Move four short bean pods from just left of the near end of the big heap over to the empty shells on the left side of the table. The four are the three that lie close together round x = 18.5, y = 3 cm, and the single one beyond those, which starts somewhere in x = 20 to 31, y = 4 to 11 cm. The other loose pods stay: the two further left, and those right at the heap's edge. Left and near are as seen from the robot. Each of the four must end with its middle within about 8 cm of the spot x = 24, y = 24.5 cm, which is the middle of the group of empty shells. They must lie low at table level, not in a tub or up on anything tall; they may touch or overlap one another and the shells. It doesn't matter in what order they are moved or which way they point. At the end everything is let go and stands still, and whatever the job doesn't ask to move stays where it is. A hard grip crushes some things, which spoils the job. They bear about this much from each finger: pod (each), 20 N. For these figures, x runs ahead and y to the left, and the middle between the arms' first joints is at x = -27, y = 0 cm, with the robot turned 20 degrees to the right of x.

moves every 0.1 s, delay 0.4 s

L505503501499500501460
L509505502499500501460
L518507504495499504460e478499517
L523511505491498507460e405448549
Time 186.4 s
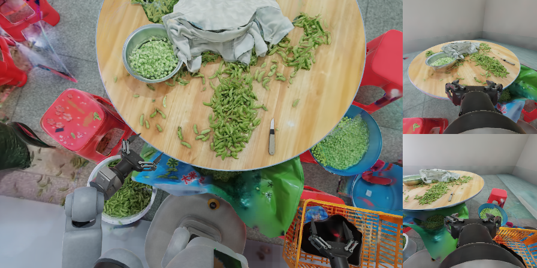C581 R611722213506557582600501491103e552675075 L458721277549558565578504437104e416690139

L530510503488497509462
L528523497481493514474e380403652
L531531494475487516488e419426688
L531538490470482519500e461449709
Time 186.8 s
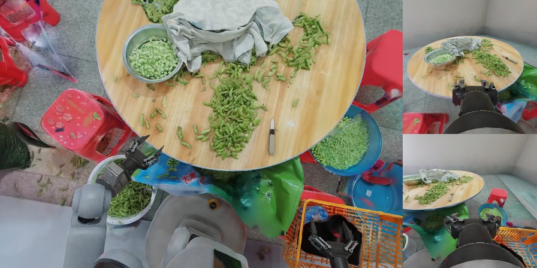C581 R611722213506557582600501491103e552675075 L462723279545562564579504439058e408687145

L524543488468475521500e505502690
L510546487466469525500e544542661
L501546489468464525500e556521660
L505540489471462522500e561474677
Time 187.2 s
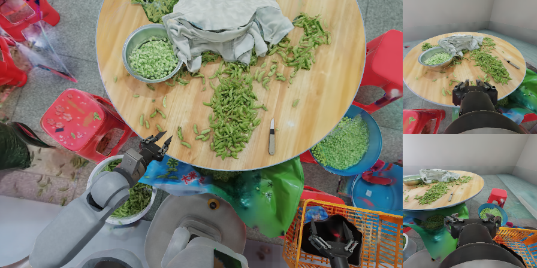C581 R611722213506557582600501491103e552675075 L475723284541569560583498445026e380671175

L504534490476461521500e567439674
L495532494480458520500e575413663
L485529501484457521500e578410640
L479525509489457521500e580411619
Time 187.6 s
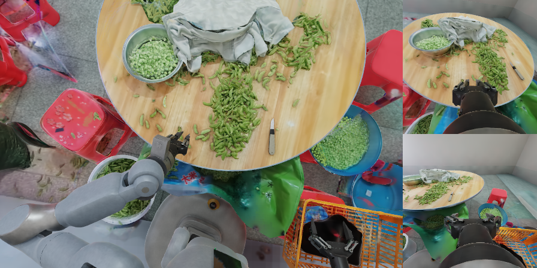C581 R611722213506557582600501491103e552675075 L489731285528582550594487469026e384678214

L475517516495464519500e568421590
L477508522500474516500e552436561
L483500522503486510500e529461530
L494497513503497503500
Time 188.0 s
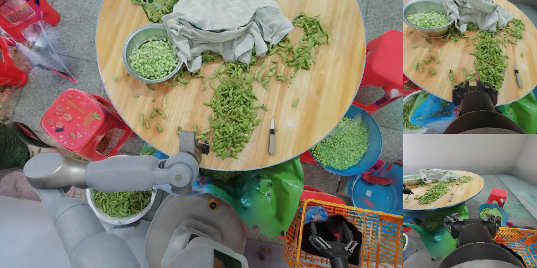C581 R611722213506557582600501491103e552675075 L502739279515592537599486495026e400671248

L498500502
hold
hold
hold
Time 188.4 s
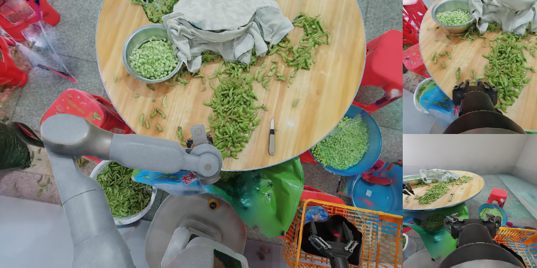C581 R611722213506557582600501491103e552675075 L497742284491593535597501522026e416653269

L498502506
L497504511
L495511515
L495516516e502489504
L494517512e504487505
L496511511
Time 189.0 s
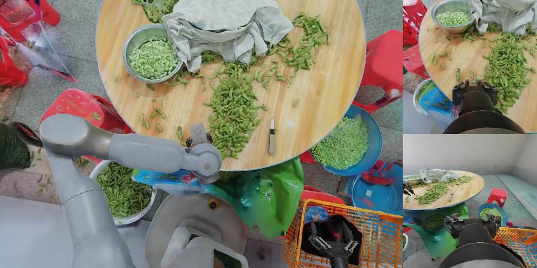C581 R611722213506557582600501491103e552675075 L497742286491593536598501522026e416652269

L499508505
L499506502
L500504501499500500495e506490505
L500503500499500500495e507487506
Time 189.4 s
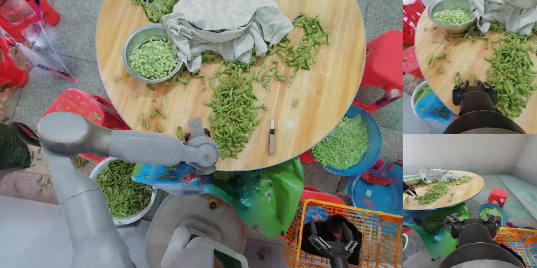C581 R611722213506557582600501491103e552675075 L495748291491593536598501522026e416650269

L500499503501500500490
L500501501500500500490
L501501500500500500490
L500500500500500500493e504496502
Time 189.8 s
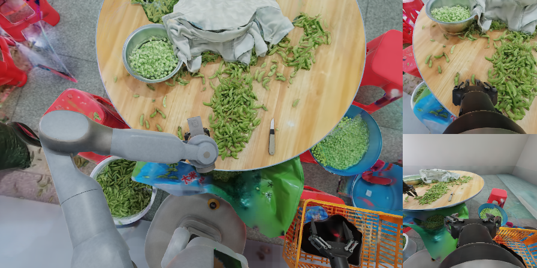C581 R611722213506557582600501491103e552675075 L495750292491593535597501522023e417648270

Le504496502
hold
hold
L501500500500500500506
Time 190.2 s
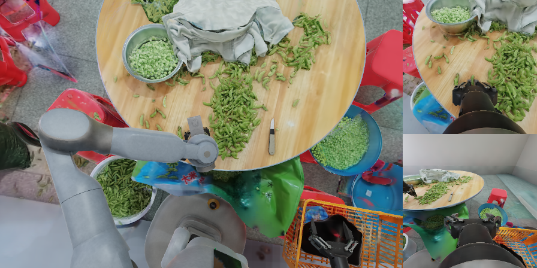C581 R611722213506557582600501491103e552675075 L495750292491593535597501522013e417646271

L500494500
L498488500
L487479502500506500500
L478473504500512500500
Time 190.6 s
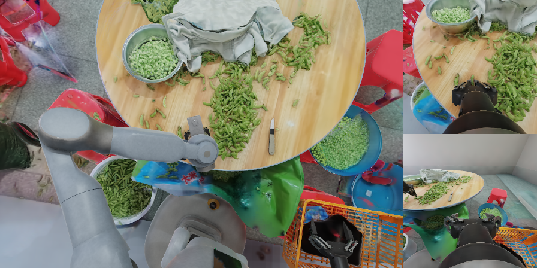C581 R611722213506557582600501491103e552675075 L495750292491593535597501522013e417645271

L464477507501518500500
L456484507500524500500
L449499505499524500500
L452508506500523499500
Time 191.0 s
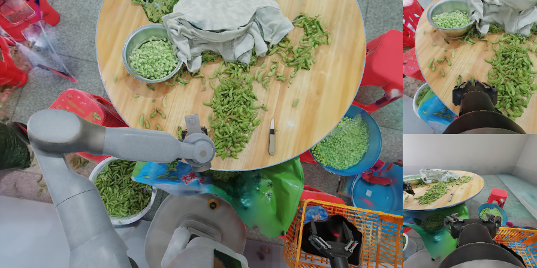C581 R611722213506557582600501491103e552675075 L491744293492593535599502516013e411642267

L462517503499516500500
L474520503499509501500
L486518502500505501500
L490517500
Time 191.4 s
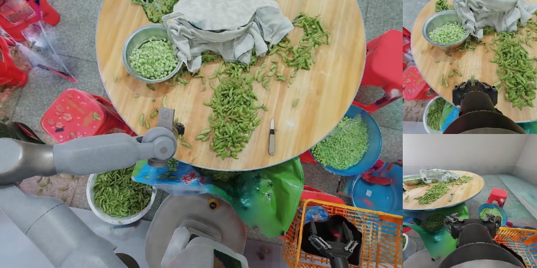C581 R611722213506557582600501491103e552675075 L474740297506593537598501481013e389636249

L496511499
L498508499
L500504500499501500514
L499503500499501500513
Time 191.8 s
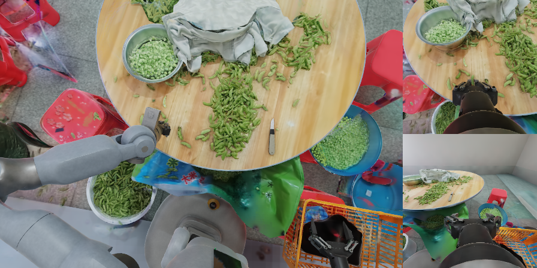C581 R611722213506557582600501491103e552675075 L465747298510593536595502468013e382635240

L499502500500500500510
hold
hold
hold
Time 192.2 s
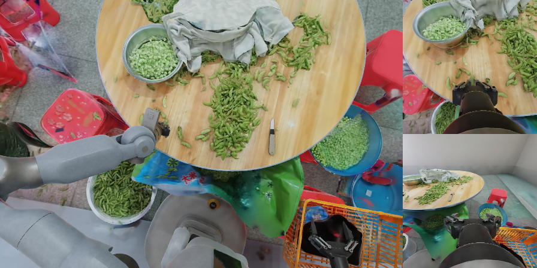C581 R611722213506557582600501491103e552675075 L464749297510593535594502467019e382636240

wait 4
L501493500500501499500
L503486499501503499500
L509481497502510499500
L514481493502516499500
L518484490503520498500
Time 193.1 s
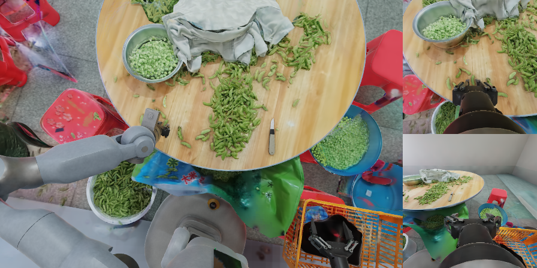C581 R611722213506557582600501491103e552675075 L464749297510593535594502467025e382636240

L522488487504524497500
L525493484503526497500
L525497483502527497500
L525500483502526497500
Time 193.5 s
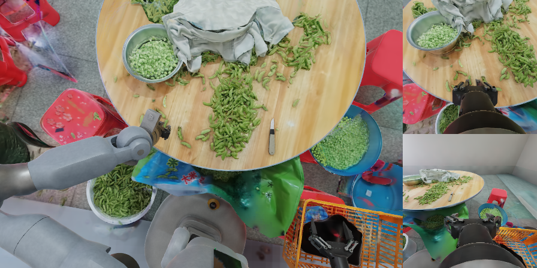C581 R611722213506557582600501491103e552675075 L468743295517592534587502451025e379635236

L523503484502525497500
L523505484502521497500
L521507485501516498500
L516507488500510499500
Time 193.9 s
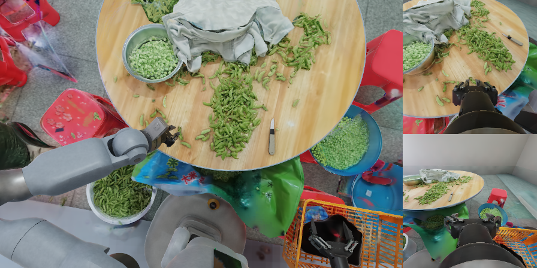C581 R611722213506557582600501491103e552675075 L479740289535589529561502421025e378635233

L511506493500505500500
L504504496
hold
hold
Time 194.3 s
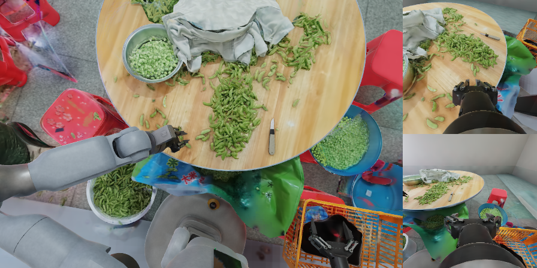C581 R611722213506557582600501491103e552675075 L488742282545587520536502407025e380635236

hold
L504502502
L510504504500501500500
L515509506500504500500
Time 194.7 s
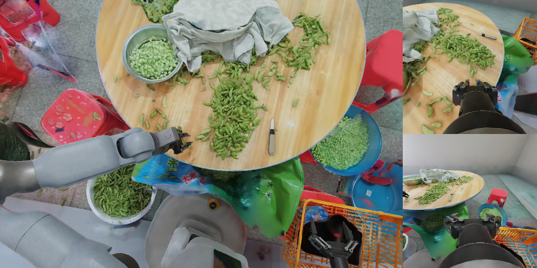C581 R611722213506557582600501491103e552675075 L491743281546587518533502406025e381635239

L515513507500505500500
L510514506
L505512504
L503508502
L502506501
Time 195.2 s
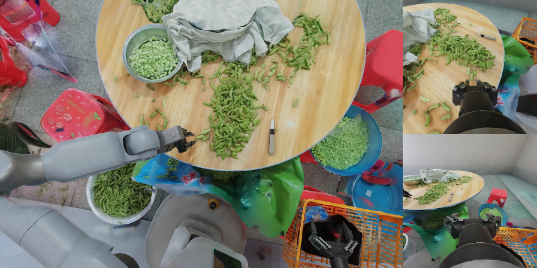C581 R611722213506557582600501491103e552675075 L495745282547587517530502405025e384636244

L501504501500501500495
L500502501500500500495
L500501501500500500490e503494504
L500501500499500500490e504494505
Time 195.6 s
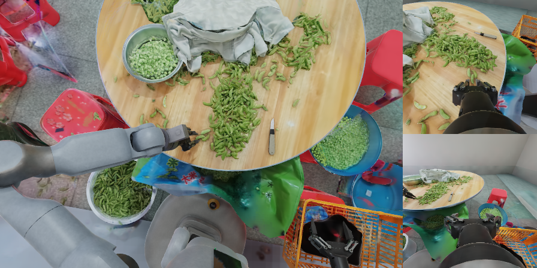C581 R611722213506557582600501491103e552675075 L498749284547587516528502404025e388637249

L500499502500500500491
L500499502500500500494
hold
hold
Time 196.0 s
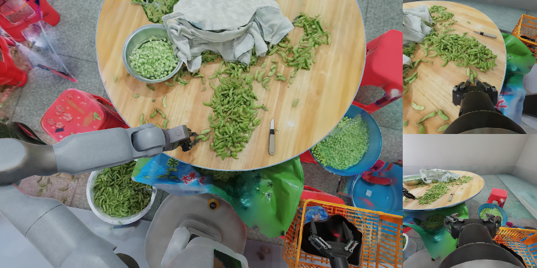C581 R611722213506557582600501491103e552675075 L498750283547587515528502404017e389636250

hold
hold
L499493501
L497487501
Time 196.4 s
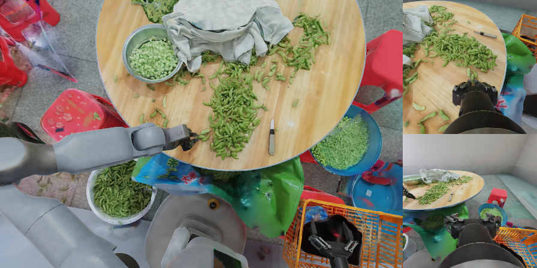C581 R611722213506557582600501491103e552675075 L498750284547587515528502404012e389636250

L486479505
L477475508
L462478515
L452483517
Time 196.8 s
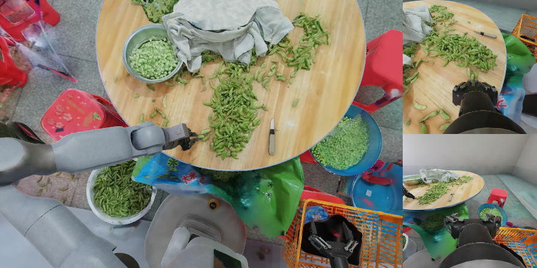C581 R611722213506557582600501491103e552675075 L497749284546587515528501404012e388635248

L442492522
L442497523
L443505523
L446511522
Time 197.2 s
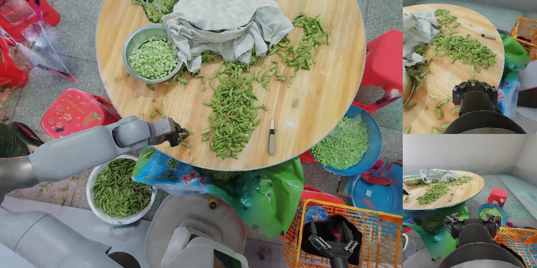C581 R611722213506557582600501491103e552675075 L485740287547587514527501404012e380634237

L458517515
L468520510
L482518504
L489515503
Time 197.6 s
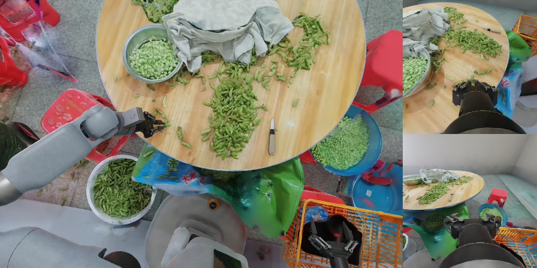C581 R611722213506557582600501491103e552675075 L463740295547587514527501404012e374635224

L496511500
L497508500
L499505499500500500513
L499503500500500500514
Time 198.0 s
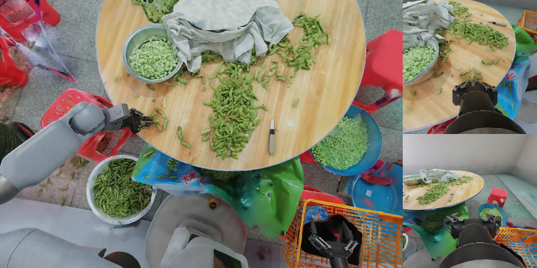C581 R611722213506557582600501491103e552675075 L452747299547587515528502404012e374635223

L500502499500500500511
hold
hold
hold
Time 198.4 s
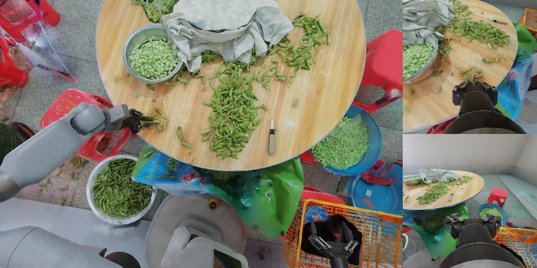C581 R611722213506557582600501491103e552675075 L451749299547587515528502404018e374635225

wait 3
L502493499
L504486499
L520479497501499500500
L533476493501497500500
L552481486500497499500
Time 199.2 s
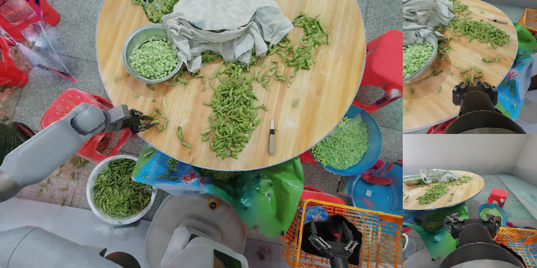C581 R611722213506557582600501491103e552675075 L451750299547587515528501404025e374635224

L561487483500497499500
L565495479500498499500
L562500478500498500500
L551505479
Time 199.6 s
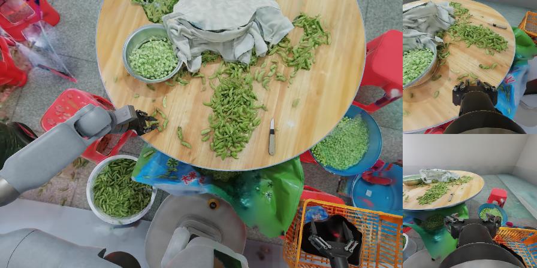C581 R611722213506557582600501491103e552675075 L460743297545588517532502405025e374635224

L543506483500500500500e519507531
L527505490e513508519
L518504492
L508502498
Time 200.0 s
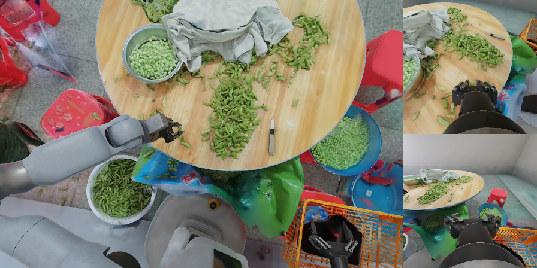C581 R611722213506557582600501491103e552675075 L485741290545587520537502407025e380634236

L503500500
hold
hold
hold
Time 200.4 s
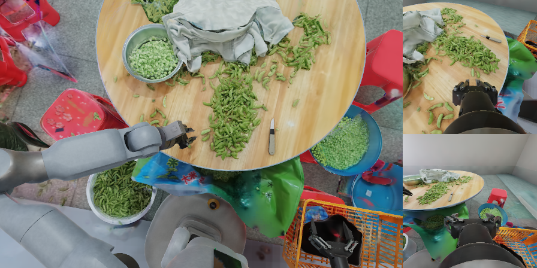C581 R611722213506557582600501491103e552675075 L495743286545587520538502407025e385636245

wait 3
L505501502
L510503504
L514509507500499500500
L514514508
L510514506
L505511505500499500500
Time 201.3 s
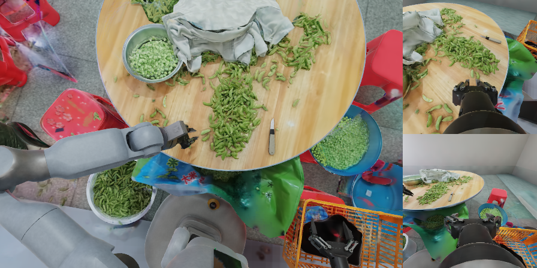C581 R611722213506557582600501491103e552675075 L497743286545587520537502407025e386636246

L502508503
L501506502e507495508
L501504501500499501495e507493507
L500501502501499501495
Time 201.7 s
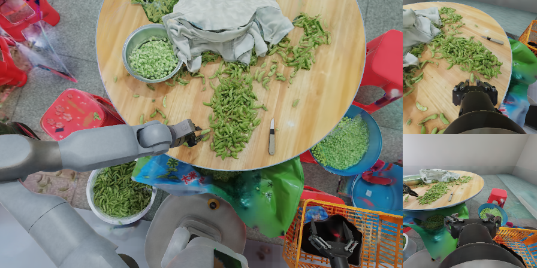C581 R611722213506557582600501491103e552675075 L502748288545587520538501408025e392637253

L500500501500500500490
L500500500500500500490
L499500501500500500491
L499500501500500500494
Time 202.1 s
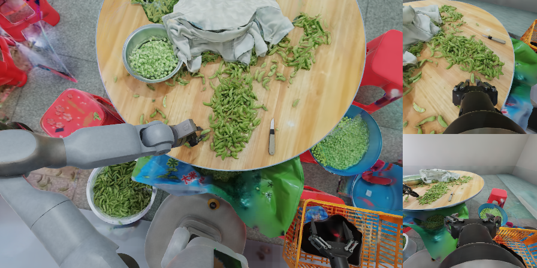C581 R611722213506557582600501491103e552675075 L503750289545587521539502408023e394636255

Le502496502
Le502496502
hold
hold
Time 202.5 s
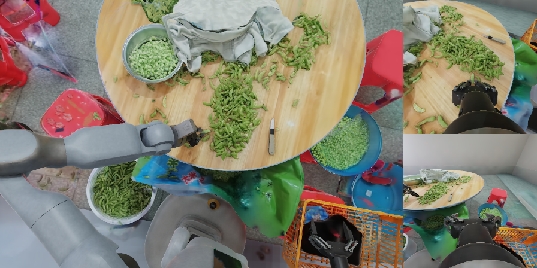C581 R611722213506557582600501491103e552675075 L503750289545587520539501408013e394636255

L500501500500500500506
L498494500
L496488501
L485481505
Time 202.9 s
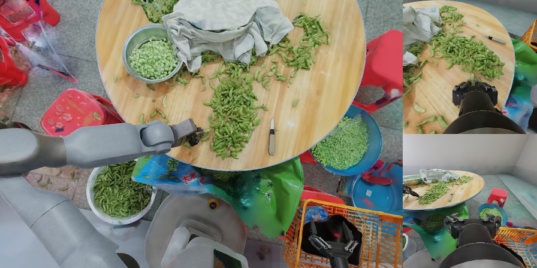C581 R611722213506557582600501491103e552675075 L503750289545587521539502408012e394635255

L475477509
L460480516501498500500
L452484518
L445490520500498500500
L443493523
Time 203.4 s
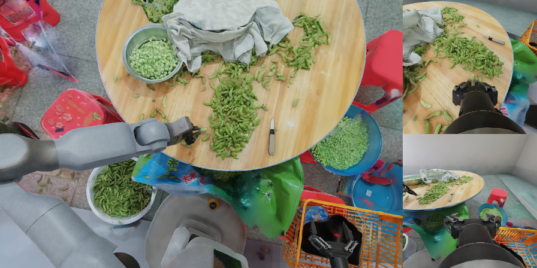C581 R611722213506557582600501491103e552675075 L498745291544587520539501408012e390634250

L441499523500497500500
L441502524500497500500
L444507523500497500500
L445511524501497500500
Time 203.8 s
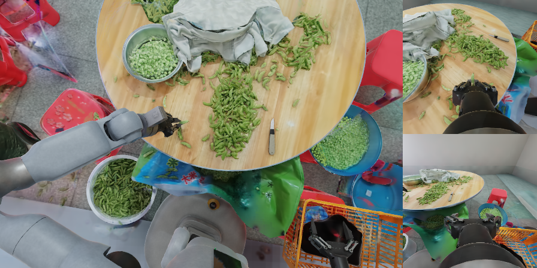C581 R611722213506557582600501491103e552675075 L478739297544587521540502408012e379633235

L457516517
L467519510
L482516504
L489514503
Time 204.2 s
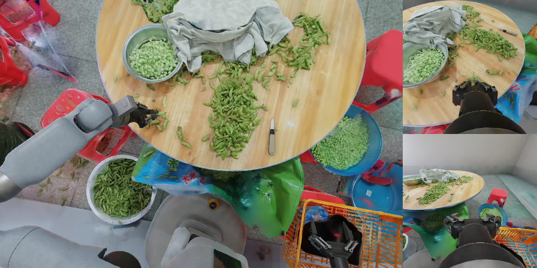C581 R611722213506557582600501491103e552675075 L456740306544587522542502409012e374635225

L496510501
L498508500
L500505499499499499514
L500503499499499499513
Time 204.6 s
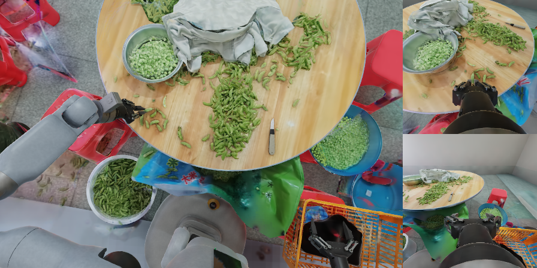C581 R611722213506557582600501491103e552675075 L444747310543587523543502410012e374635225

L499502499500500500510
L501501499
hold
hold
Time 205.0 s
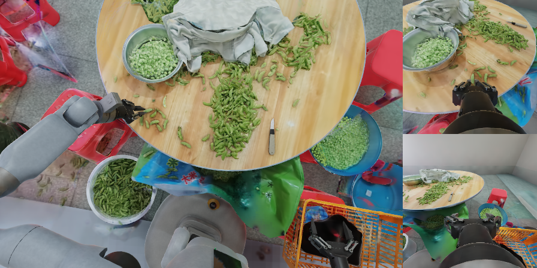C581 R611722213506557582600501491103e552675075 L444749311544587523544502410018e375635226

hold
hold
hold
hold
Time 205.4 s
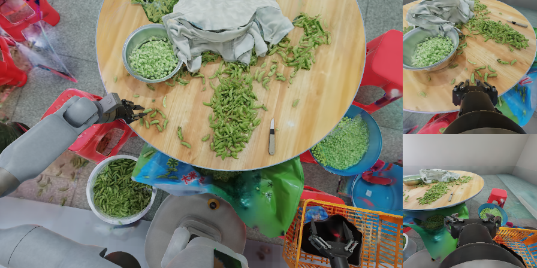C581 R611722213506557582600501491103e552675075 L443749310543587523544502410025e375635226

L502493500
L504488498
L515483493500498500500
L525481486500497500500
L541482478500496499500
L549487473500495499500
L555492467500496499500
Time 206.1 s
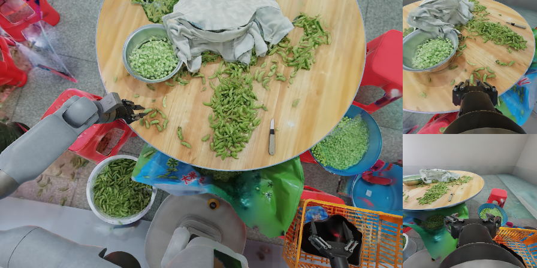C581 R611722213506557582600501491103e552675075 L445747310543587523545502411025e374635225

L555496465500496500500
L556499464500496500500
L555501463499497500500
L552504464499497500500
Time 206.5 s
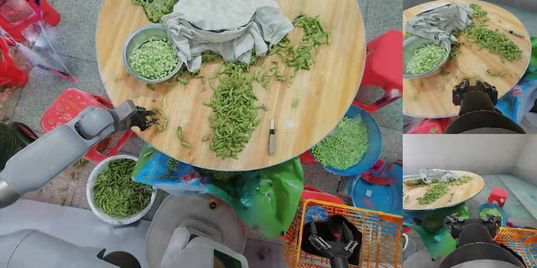C581 R611722213506557582600501491103e552675075 L460741302541587527553502415025e374635223

L550505467499498500500
L541506471499499500500e521511533
L532505477e518515525
L521505483
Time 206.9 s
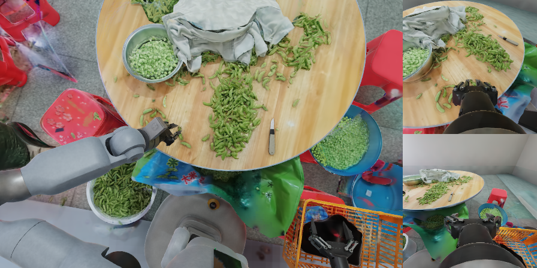C581 R611722213506557582600501491103e552675075 L482740290538587531559502420025e378634234

L514503490
L506501497
L502501498
hold
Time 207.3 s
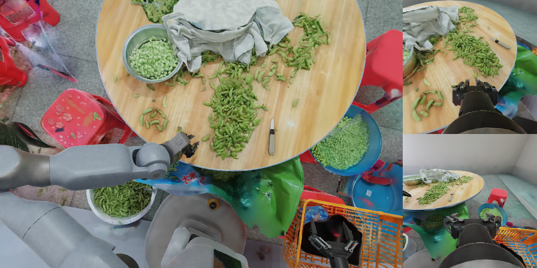C581 R611722213506557582600501491103e552675075 L497742280538587531561502421025e387637247

hold
L504502504
L508504507
L510509511
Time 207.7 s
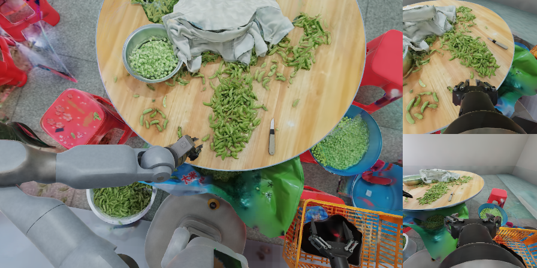C581 R611722213506557582600501491103e552675075 L500743278538587531561502421025e390637250

L510514512
L507514509500501500500
L504512507
L501509505
L501506502
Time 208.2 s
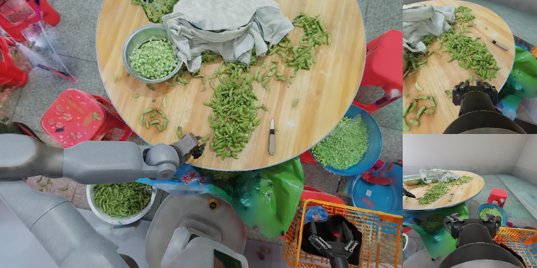C581 R611722213506557582600501491103e552675075 L504745280538587531561502420025e393638254

L500504501500500500495
L499503501500500500495
L499502501500500501490
L499501501500499501490
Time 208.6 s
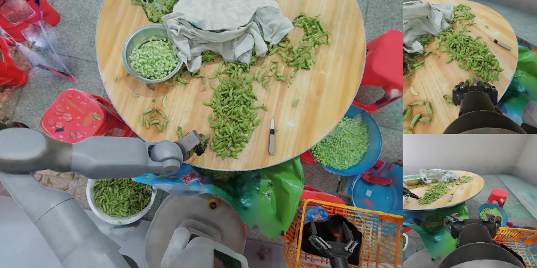C581 R611722213506557582600501491103e552675075 L506749283539587531560502420025e396640257

L499501501500500500491
L500500501500500499494
L499501501
Le502497503
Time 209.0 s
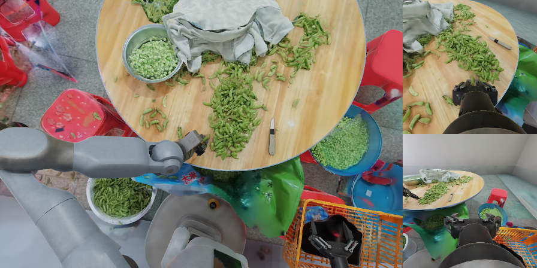C581 R611722213506557582600501491103e552675075 L506750283538587531560502420017e397640258

hold
L500500500500500500505
hold
L498493500
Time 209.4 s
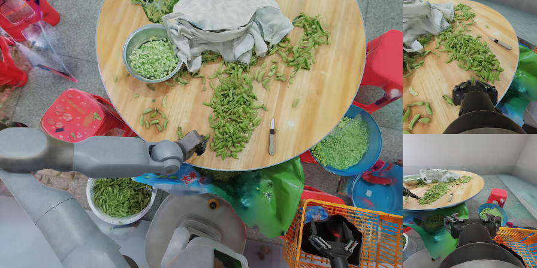C581 R611722213506557582600501491103e552675075 L506750283539587531560501420013e397640257

L495486501
L483479502500501500500
L472475503500502500500
L455479505500502500500
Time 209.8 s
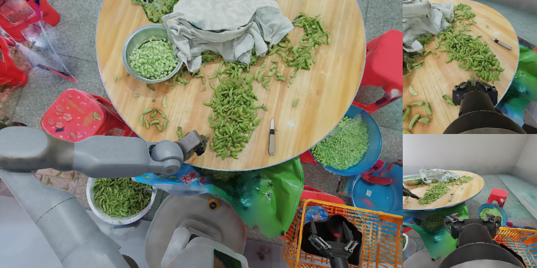C581 R611722213506557582600501491103e552675075 L505750283538587531560502420013e396639257

L446484505500503499500
L438492506500502499500
L438497508500502500500
L438506508500502500500
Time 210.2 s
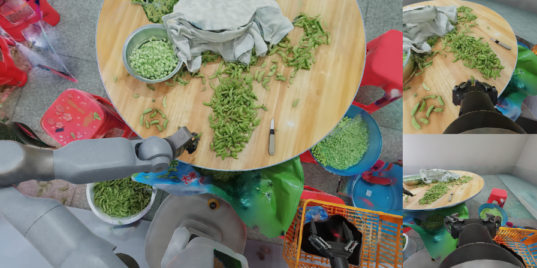C581 R611722213506557582600501491103e552675075 L496742284539587530558502419013e387636246

L440509510501502500500
L451516507e495488480
L464518506500500500500e499487497
L479519500
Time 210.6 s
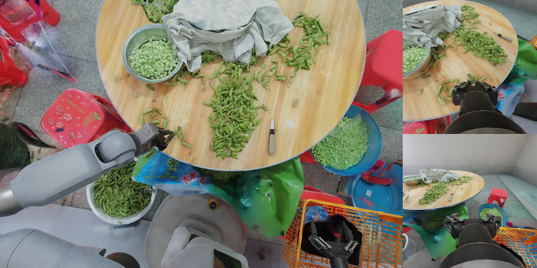C581 R611722213506557582600501491103e552675075 L471739286541587527554502416013e373634221

L487516501
L497511499
L499508499
L501505499499501500514
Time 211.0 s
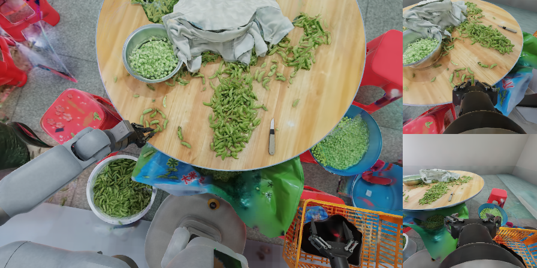C581 R611722213506557582600501491103e552675075 L454745289541587527552502415013e370631212

L501503500499500500513
L501501500500500499509
hold
hold
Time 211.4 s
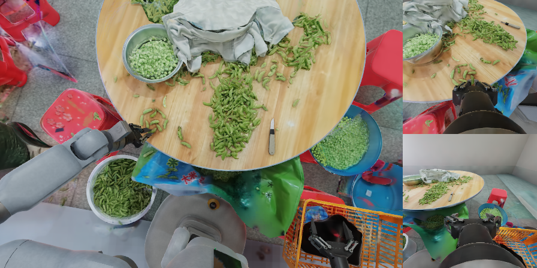C581 R611722213506557582600501491103e552675075 L451749289541587527552502415014e371631213

hold
hold
hold
hold
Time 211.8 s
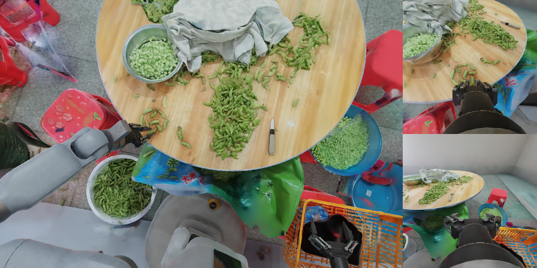C581 R611722213506557582600501491103e552675075 L451749289541587527552502415024e371631214

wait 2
L500492500
L499485499
L495470497
L491461494
L486460492
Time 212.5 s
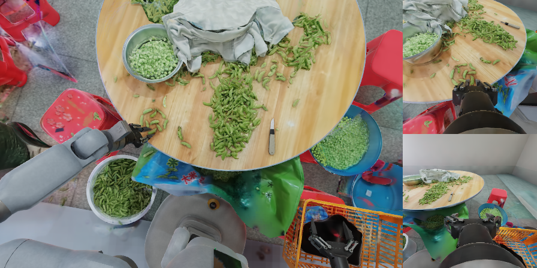C581 R611722213506557582600501491103e552675075 L451749289541587526552501415024e371631213

L484465489e499481467
L487476491e501480479
L492486493
L497494496
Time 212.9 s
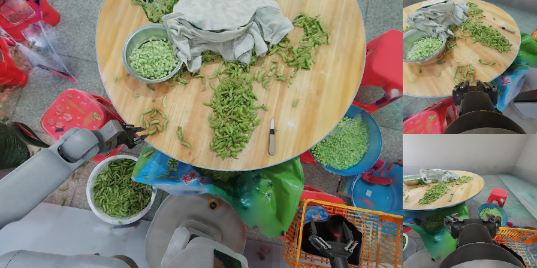C581 R611722213506557582600501491103e552675075 L447737287541587526552501415024e369629203

L499498499
hold
hold
hold
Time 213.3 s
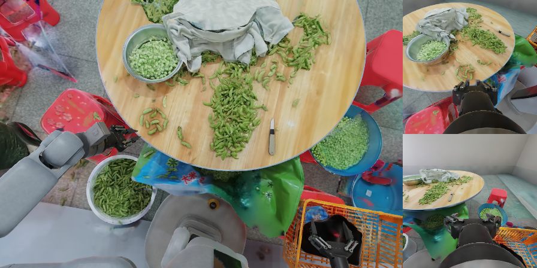C581 R611722213506557582600501491103e552675075 L443728284542587527552501415024e369624194

hold
hold
hold
hold
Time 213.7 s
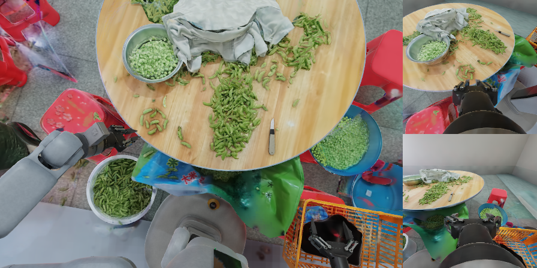C581 R611722213506557582600501491103e552675075 L442728284542587527552501415024e369624193

hold
hold
hold
hold
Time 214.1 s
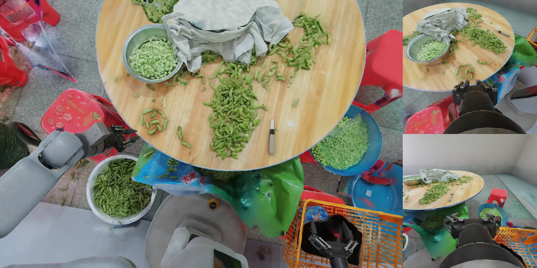C581 R611722213506557582600501491103e552675075 L442728284542587527552501414024e369624193

hold
hold
hold
hold
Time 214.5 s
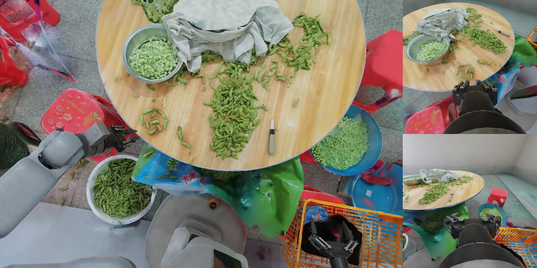C581 R611722213506557582600501491103e552675075 L442728283542587527552501414024e369624193

done
